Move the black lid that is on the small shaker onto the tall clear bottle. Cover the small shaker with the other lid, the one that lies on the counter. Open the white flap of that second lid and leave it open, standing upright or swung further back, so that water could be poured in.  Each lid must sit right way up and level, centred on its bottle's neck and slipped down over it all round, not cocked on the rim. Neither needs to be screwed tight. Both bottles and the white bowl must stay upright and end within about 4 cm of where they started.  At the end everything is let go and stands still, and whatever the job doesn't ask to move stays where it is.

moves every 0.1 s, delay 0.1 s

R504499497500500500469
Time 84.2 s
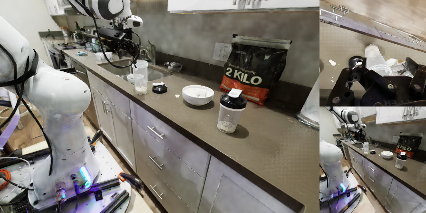C530 R457553453500596527414486549087e407466329

R508499494500500500469
R519497485500500499471
R530495477500500499481
R546492464501500498491
R556490453501501497500
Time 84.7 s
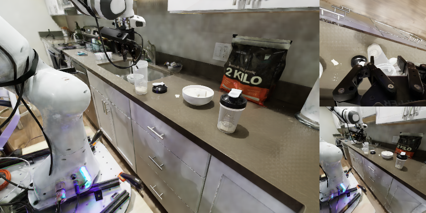C530 R463553450500596528415485550056e407466328

R563488444500501496500
R565486439500501495500
R566486437500501495500
R566486437500501495500
R566487437500500495500
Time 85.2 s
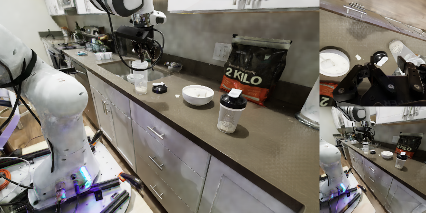C530 R489548431506595531416489553057e405467324

R566487438500500495500
R567486439501501495500
R568484441501501495500
R571484443501501494500
R573485444500501494500
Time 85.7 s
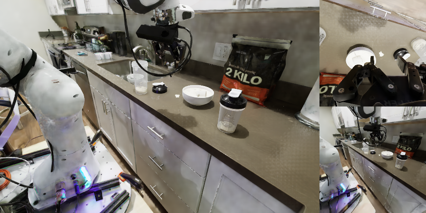C530 R511545411513594533417492555057e405468323

R576486445499501494500
R578487446499501494500
R579487446499501495500
R580488446499501495500
R577491450499501496500
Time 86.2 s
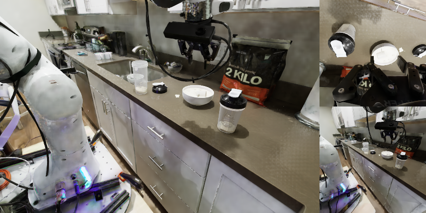C530 R536540390520592535418496557057e412466325

R573494455499501496500
R563505466
R555514475500499498500
R540523489
R529527497
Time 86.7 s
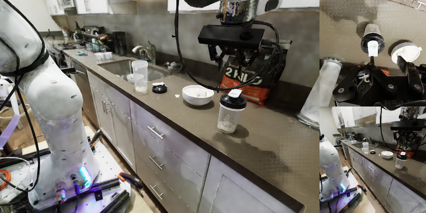C530 R558543373524591535419498559057e425463332

R519523502
R513516504
R510507503
R507501501
R506497500
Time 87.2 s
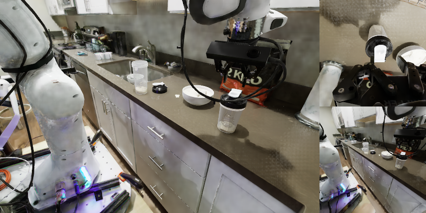C530 R561550374523591533419499559057e431463337

R505496500
R505496501
R505496501
R504496501
R503497500
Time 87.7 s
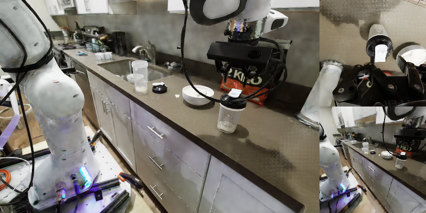C530 R562550374524591534419499558057e431463337

R502498500
hold
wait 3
R501507500
R502512500
R505522502499499500500
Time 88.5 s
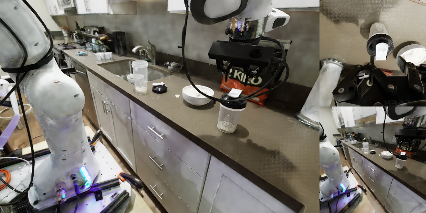C530 R563550374524591535419499558057e432463338

R506531504499498499500
R506533506
R505532506
R503525505
R502519504
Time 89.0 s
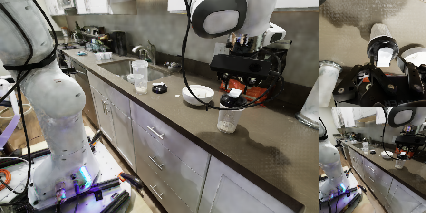C530 R566559376524591535418500557057e437463342

R500512502
R499507501
R498504499
R497502499
R497502499
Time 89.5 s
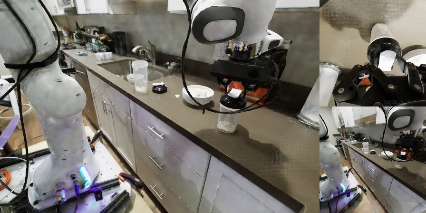C530 R567562377524591534417500556057e439464345

R497502500
R497502500
R496502500
R497501500
R497500501
R498499501
R498498501
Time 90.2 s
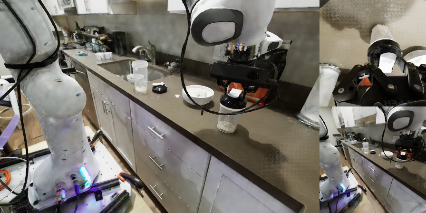C530 R566563377524591534418500557057e439464345

R498498501
R499498501
hold
hold
hold
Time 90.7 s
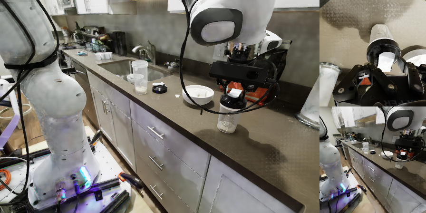C530 R566562377524591535418500557057e438463344

hold
hold
R500500500500500500460
R500500499500500500460
R500500499500500500460
R500500499500500500460
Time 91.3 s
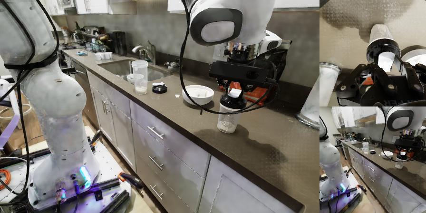C530 R566562377524591535418500557035e438463344

R500500499500500500464
R500500499500500500466
R500500500500500500466
R500500499500500500466
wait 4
R500496499
R500492499
R500486499
R500481499
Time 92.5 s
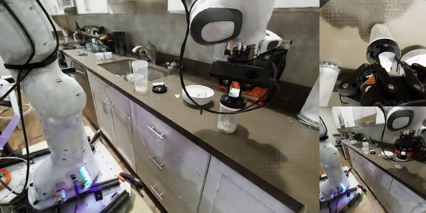C530 R566562377524590535417500556034e438463343

R500472499
R499466499
R499461499
R499459499499501503490
R499466498498501503490
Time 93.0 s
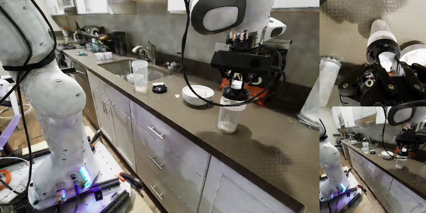C530 R566553377526589537417501556034e435463340

R499473497498502503490
R499484497497502503490
R499492497497502504490
R499496497497502504490
R499497497497502504490
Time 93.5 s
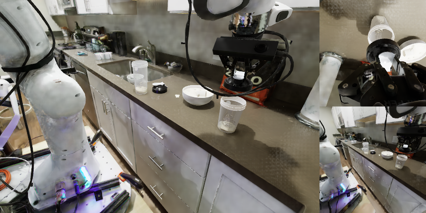C530 R566546378526589537417501556034e433463338

R500497497497502503490
R500497497497501503490
R501497498498501502490
R501498498
R502500499
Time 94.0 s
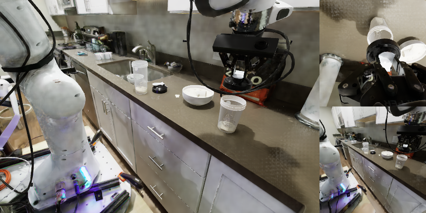C530 R565545377524590536417500556034e433463338

R502502499
R502502500
R501502500
hold
hold
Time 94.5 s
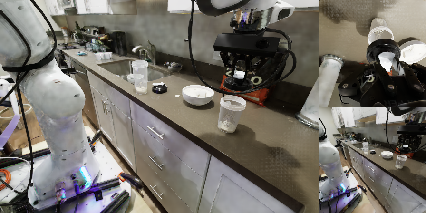C530 R566545377524591535418500557034e433463339

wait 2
R496499504
R492498508
R482497517500498500490
R472496525500497500490
R456495537501495500490
R444494545502493500490
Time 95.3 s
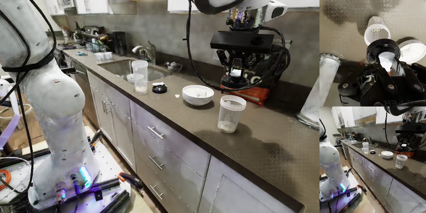C530 R562544383523591534416501555034e431463338

R433492552502491500490
R427491555502489499490
R424491557502488499490
R422492557502487499490
R422493558502486500490
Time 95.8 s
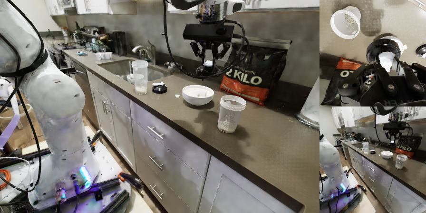C530 R540540405518591536410501543034e421463333

R423494557502486500490
R424494557502485500490
R425494556502485500490
R425495557502485500490
R426495557502485501490
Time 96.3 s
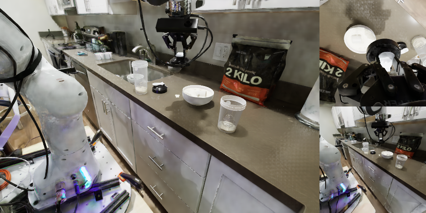C530 R517537426512591539404501527034e415464328

R426496558502486501490
R426497558503486502490
R428499558503487502490
R430500557503488502490
R438502554503490502490
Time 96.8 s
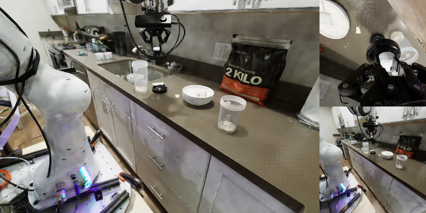C530 R489535450505592540400502508034e415464328

R445503553503492502490
R456506547503494502490
R464509543503496502490
R477514532503498501490
R485517524503499501490
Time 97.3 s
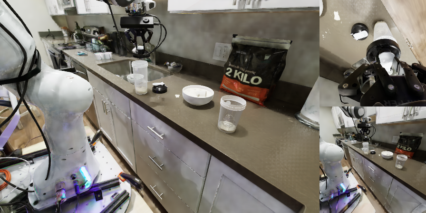C530 R472538463501592540400501499034e416463332

R493517515503500501490
R496515510503501502490
R496510506504501502490
R496506505504500501490
R495503503504500501490
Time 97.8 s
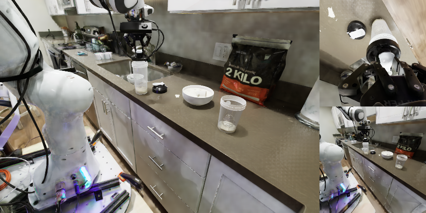C530 R471543467500592539400501499034e418463336

R495502503504500501490
R495502503504500501490
R495502503504500501490
R495502501
R497501499
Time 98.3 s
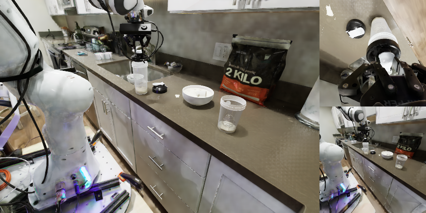C530 R470543468500591541400500500034e418463336

R499500498
R500498497
R500498498
R500498499
hold
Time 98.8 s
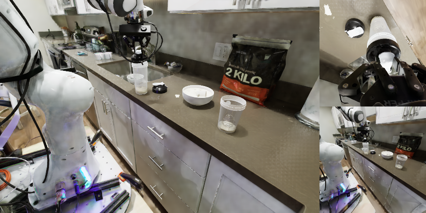C530 R470543468500590543400500499034e418463335

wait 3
R500504500
R500507501
R501507501
R501509502
R502510502
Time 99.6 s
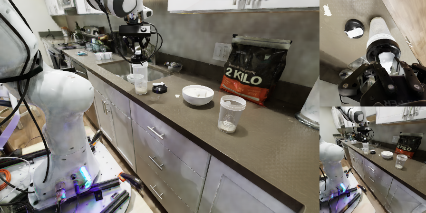C530 R469544468499591542400500499034e418463335

R502509503
R502510503
R502510504
R501511503
R501513502
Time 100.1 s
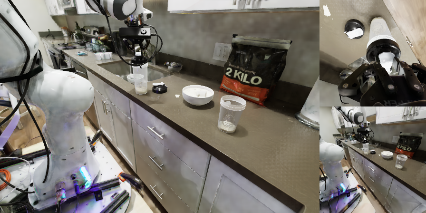C530 R469546468500590543400500499034e418463335

R501513502
R502510503
R502510503
R502510504
R502509503
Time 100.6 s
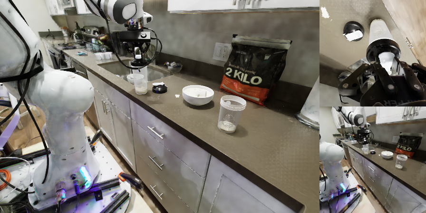C530 R469550467499591542400500499034e419463336

R502507503
R502505503
R501505503
R501505503
R501504502
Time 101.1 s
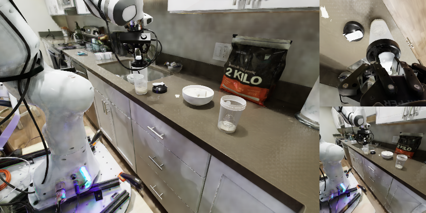C530 R470551468500590543400500499034e419463337

R500504501
R500504501
R500500500
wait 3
R500500500500500500523
R500500500500500500523
R500500500500500500523
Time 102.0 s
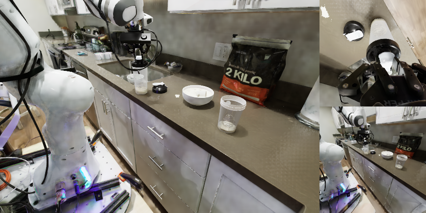C530 R470551468500590543400500499037e419463337

R500499500500500500517
R501496500501500500508
R501494500
R501493500
R500494500
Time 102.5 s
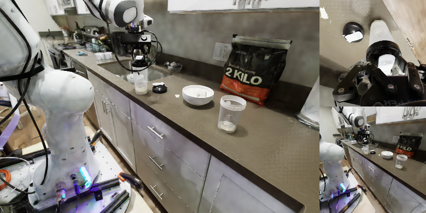C530 R470552468499591542400500499057e420462338

R499495500
R499497499
hold
hold
R499497498
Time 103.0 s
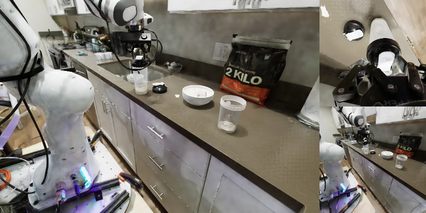C530 R470551468500590544400500499057e419463337

R499492496
R501483493
R503474491
R517471492498490499500
R531472493497481497500
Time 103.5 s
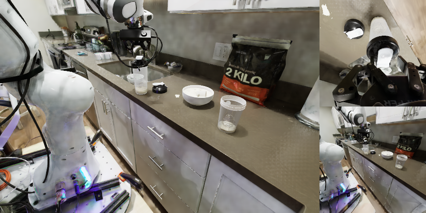C530 R470546467499590545400500498057e419463335

R545480497495467494500
R551489503494456493500
R551498510492449493500
R550505517492446492500
R547513521492445492500
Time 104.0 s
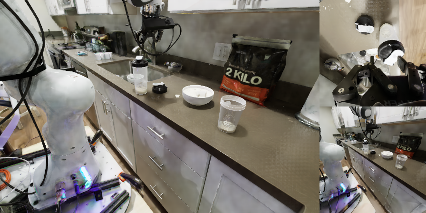C530 R484538463487591538412507453057e426463340

R544520524492444492500
R536529524491444492500
R531535524491444491500
R521543523491444491500
R515547520491444491500
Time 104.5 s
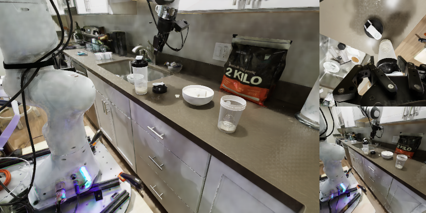C530 R496547469476596517472510404057e436465365

R510554517491444490500
R505557515491445490500
R502558514492459493500
R501556514494473495500
R504549513496486496500
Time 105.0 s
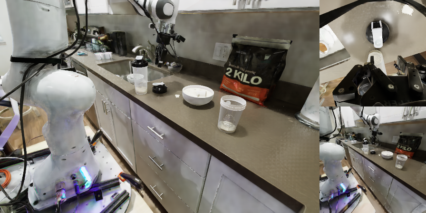C530 R495564474480598497529503404057e440471380

R506543511498493496500
R507532508498497497500
R506524505499499497500
R505516503
R505510502
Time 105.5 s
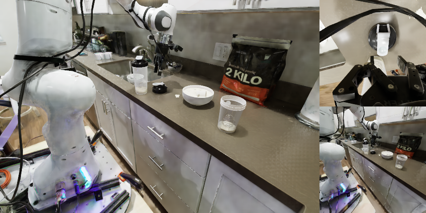C530 R495577477482598494538501407057e442475386

R505508501
R504507500
R504507500
R504507500
R504507499
R503506499
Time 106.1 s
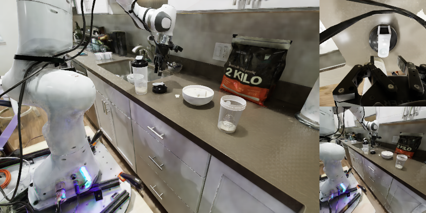C530 R495577478483598494538501408057e442475387

R503504498
R502502499
hold
hold
hold
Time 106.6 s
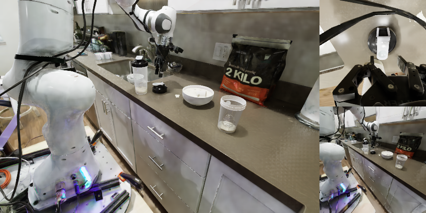C530 R496579478484598493538500408057e442475387

hold
hold
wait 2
R499505499
R498511499
R496523498
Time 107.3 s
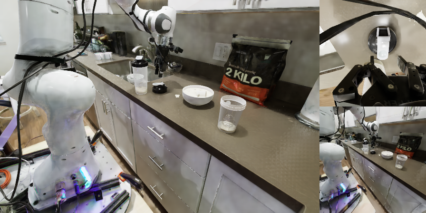C530 R496579478484599494538500407057e442476388

R494534497
R494536497
R494534498
R495526499
R496520499
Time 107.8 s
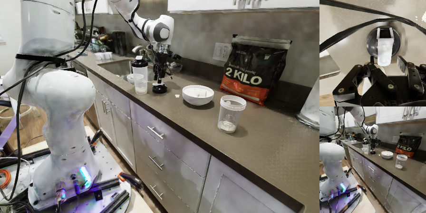C530 R494590477485599493538499407057e443477389

R498511500
R498506500
R499503501
R499502501
R499502501
R498502501
R498502501
R498502501
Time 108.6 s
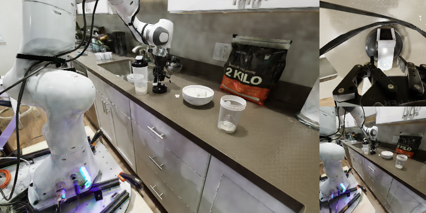C530 R494593476485599493538499407057e443477390

R499501501
hold
hold
hold
hold
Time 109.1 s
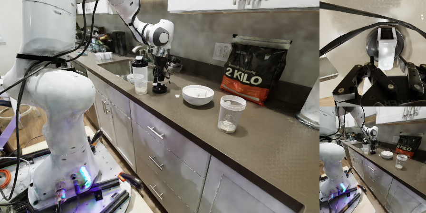C530 R494593476484598494537500407057e443477390

hold
R500500501500500500460
R500500500500500500460
R500500500500500500460
R500500500500500500460
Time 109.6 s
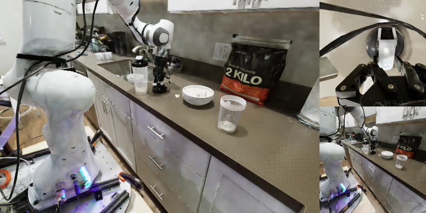C530 R494593476484598494538500407040e443477390

R500500500500500500464
R500500500500500500465
R500500500500500500465
R500500500500500500465
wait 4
R500495500
R501490499
R502481498
R502472497
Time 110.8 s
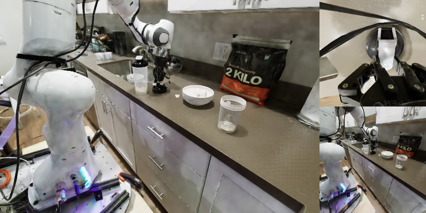C530 R494593477484598494538500407034e443477390

R507457490499501500490
R510445481498502500490
R521437462498505500490
R531434446497508500490
R538436432497512500490
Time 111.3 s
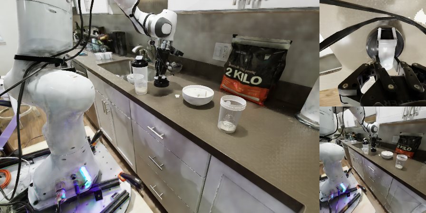C530 R499578472483599496535502406034e442473382

R541440423497514500490
R540446419497516499490
R538451418497517499490
R538459417497519500490
R540466417496520500490
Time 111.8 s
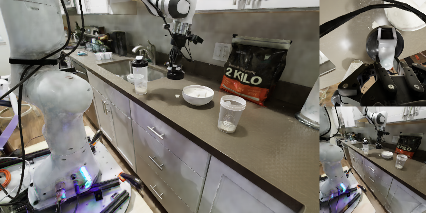C530 R518559446483599500517503401034e442467368

R544476417496520500490
R546484418496520501490
R548489419496520501490
R549491420496520501490
R550490423496518501490
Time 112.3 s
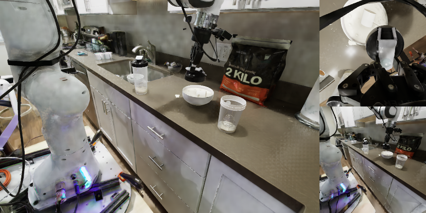C530 R536553420483599504494503400034e443466360

R552488425497516501490
R551489432497513502490
R549491438497511502490
R543497450497509502490
R537501459497507502490
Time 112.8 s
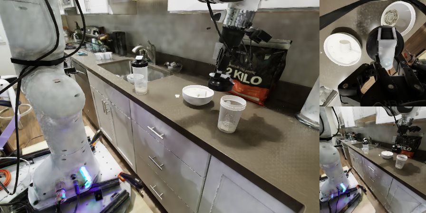C530 R556551390486599507474503404034e449467359

R527508472498504503490
R518512481498502503490
R511512489498501503490
R506510494498501502490
R505503497e508504500
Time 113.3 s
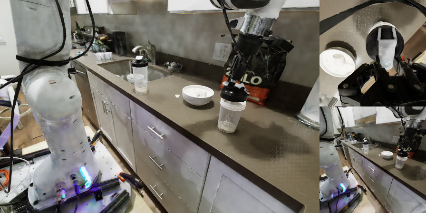C530 R562557383484599506470501404034e456470361

R504498498e505502498
R505495498
R504494497
R504494498
R503494498
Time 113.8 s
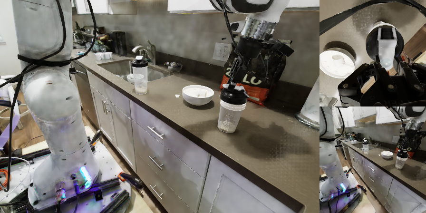C530 R563558383483598507470501405034e457471361

R503495498
R501497497
R500499497
R498500498
R498500499
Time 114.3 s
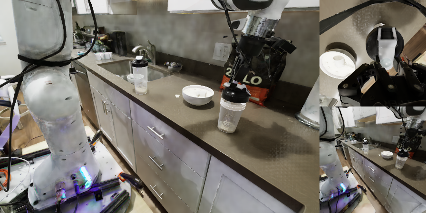C530 R564557383485599506470501405034e457471361

R498500499
hold
hold
hold
hold
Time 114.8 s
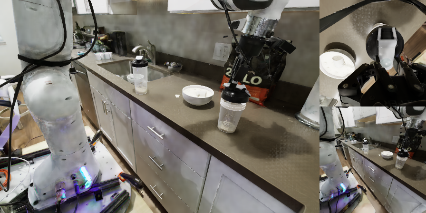C530 R563557382484599505470500405034e457471361

hold
R500503500
R499506500
R499507500
R499509500
R499510500
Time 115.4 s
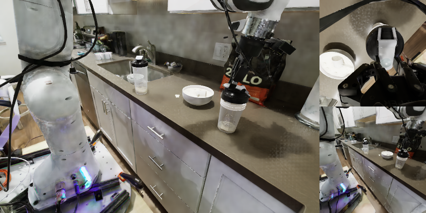C530 R563558382483598505470499405034e457471361

R499510500
R500511500
R500512501
R500511501
R500513501
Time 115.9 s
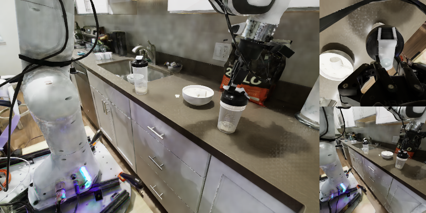C530 R563560382482598504470498405034e458472362

R500513501
R500512501502499498490
R500513502502499498490e498498492
R500514502502499498490e499498492
R500513501502500497490
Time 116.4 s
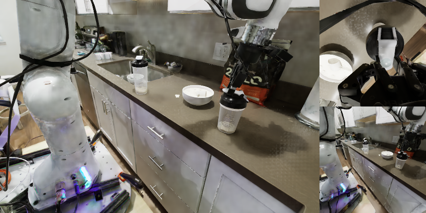C530 R563563382481598503470498405034e459472362

R500500500500500500490
R500500500
hold
hold
hold
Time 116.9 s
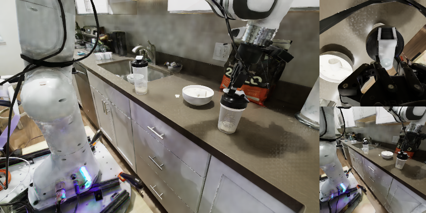C530 R563563382481598504470498405034e460472361

hold
R500500500501500500516
R500500500501500500516
R500500500501500500516
R500500501501500500510
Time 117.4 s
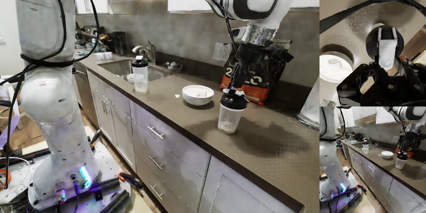C530 R564563382481598504470498405048e460472361

hold
hold
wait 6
R499495501
R499490501
R497480501500506501500
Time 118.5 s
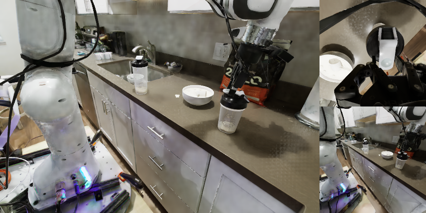C530 R564562382481598504470498405049e460472360

R495471501501512502500
R490472504502532504500
R487475506504550506500
R484485506506562507500
R482493506507568507500
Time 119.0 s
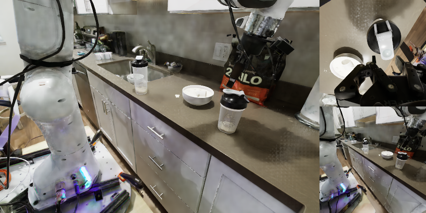C530 R563554384481597513441499419049e458471359

R480500505508571506500
R479504506509572504500
R477506507511573501500
R475506507511573500500
R472506508512572498500
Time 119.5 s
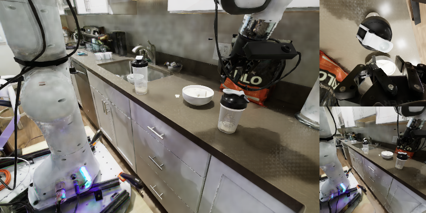C530 R562554386497594534400499494049e447466352

R469505510512572496500
R469506509510567494500
R471505506507551495500
R474505501505546494500
R480504497503537495500
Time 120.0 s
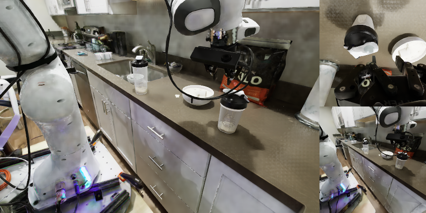C530 R556555391532589533431498573049e427462344

R484505494502538494500
R486506495501534494500
R487506496501536493500
R487506498501534493500
R489506498500535493500
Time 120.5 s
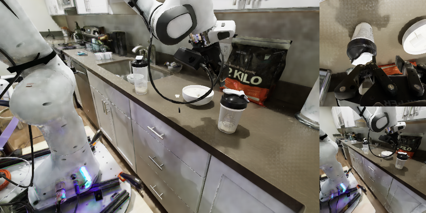C530 R554557392548587516471498596049e419462349

R490508497500534493500
R491508497499537493500
R493508496499535492500
R497515497498530493500
R501521497497526494500
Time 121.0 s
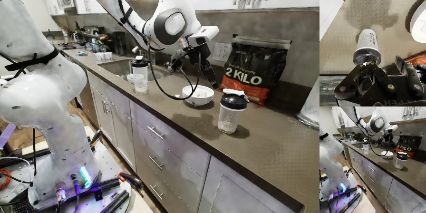C530 R552561393555583494514498599049e417463359

R510518495497517496500
R517514495498509497500
R520508495499504499500
R519504496
R516503498
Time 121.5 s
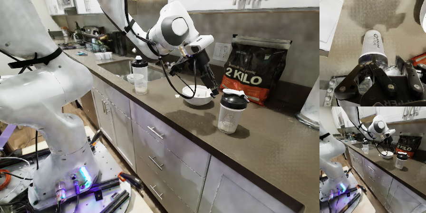C530 R556566391556581484529499596049e421464365

R512502500
R507502502
R503501503
R501501503
R499501502
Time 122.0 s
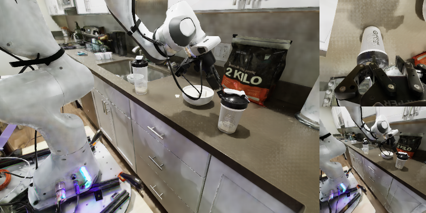C530 R560566390556582485530497596049e426464363

R499501501497499499500
R499501501497499499500
hold
hold
hold
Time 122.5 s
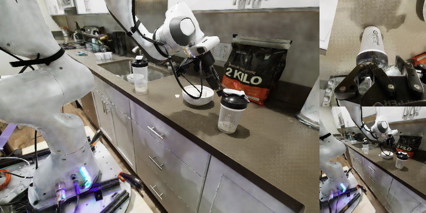C530 R560566391556581484529499596049e426464364

hold
hold
R500496499
R499493499
R499490499
R499487499
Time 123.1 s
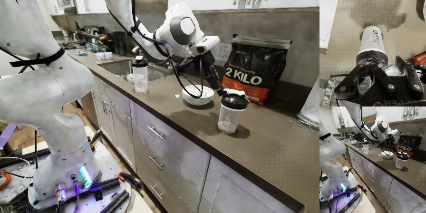C530 R560566391557581483529500596049e426464364

R498485499
R497483499
R498481499
R499480499
R501479498
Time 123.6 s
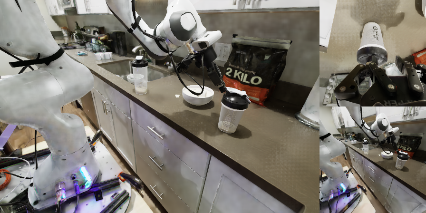C530 R561562390557581483530499595049e425464364

R502479498
R504479497
R506480497
R508481496
R510482496
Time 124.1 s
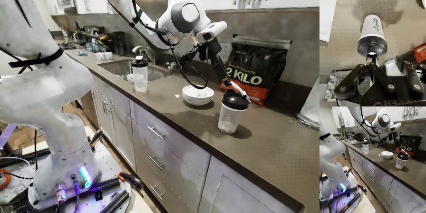C530 R565554389557580482530500595049e424464363

R513485497
R515488498501498502500
R518492497502498503500
R520495496502498503500
R522498495501498502500
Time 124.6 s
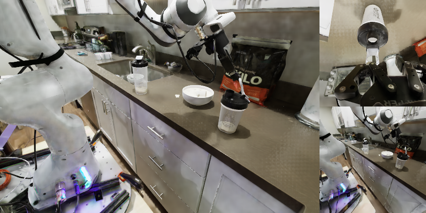C530 R570549387557580482531500595049e427463361

R523500494501498502500
R523503495500497502500
R522505496
R519506497
R516506498
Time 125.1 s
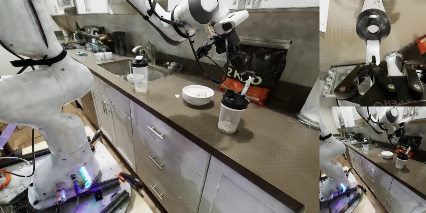C530 R577549385557580482530500595049e433463358

R512506500
R508505501
R504504503
R502503503
R500502503
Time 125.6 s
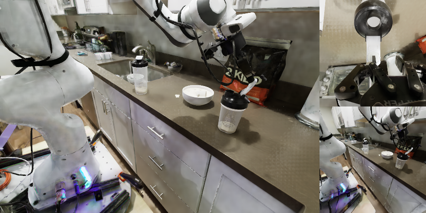C530 R581550384556581483529500596049e438464356

R499501502
R499502502
R499502502
R499502502
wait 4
R495498502500500500538
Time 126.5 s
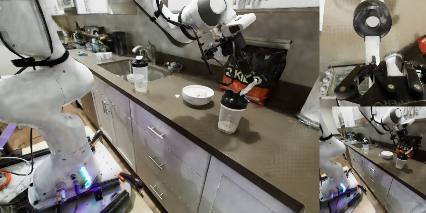C530 R581550384556581483529500596049e439464356

R490496503500500500538
R476490507500500500536
R463484509500501500527
R449478510499500500518
R440474508498500499509
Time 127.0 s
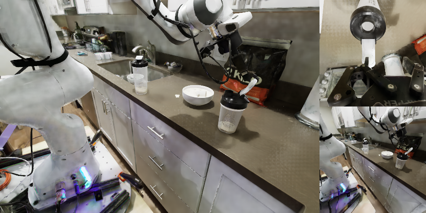C530 R577549388555582485528498596083e435464357

R441475503497500498500
R446478499497501498500
R458484494
R468489492
R480494490
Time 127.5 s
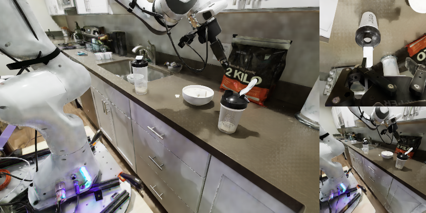C530 R560541394556581483529500596087e416464364

R487498490
R492500490
R494500492
R494500493
R494499494
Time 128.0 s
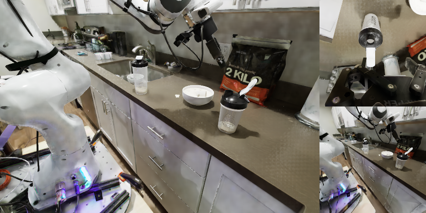C530 R558540393556581483530500596087e412465364

R495499495
R496499496
R498499498
hold
hold
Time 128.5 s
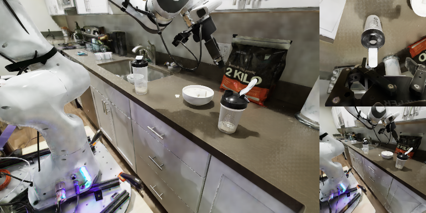C530 R556540391556581483529500596087e410465364

R502500502
R503500502
R502501502
R502501501
R502501501
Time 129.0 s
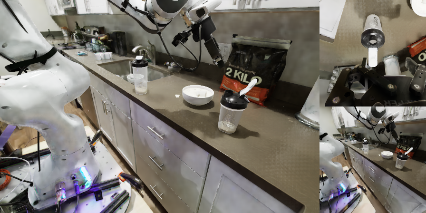C530 R556540391556581483529500596087e410465364

R502501501
R502501501
hold
hold
hold
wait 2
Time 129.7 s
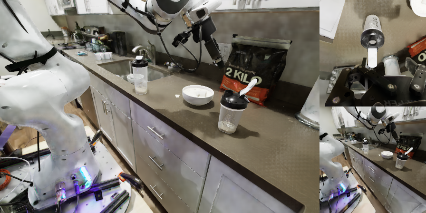C530 R556541391556581483529500596087e410465364

hold
hold
hold
hold
hold
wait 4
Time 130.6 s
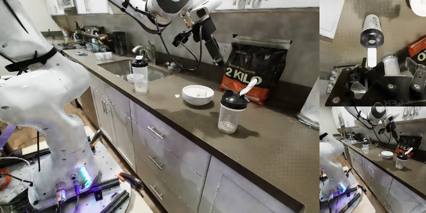C530 R557540392556581484529500596087e410465364

hold
hold
hold
hold
hold
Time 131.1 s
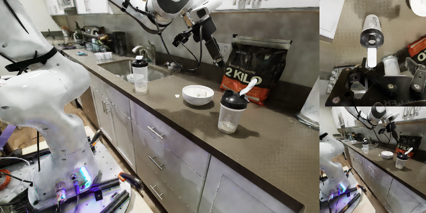C530 R557540392556581484529499596087e411465364

done
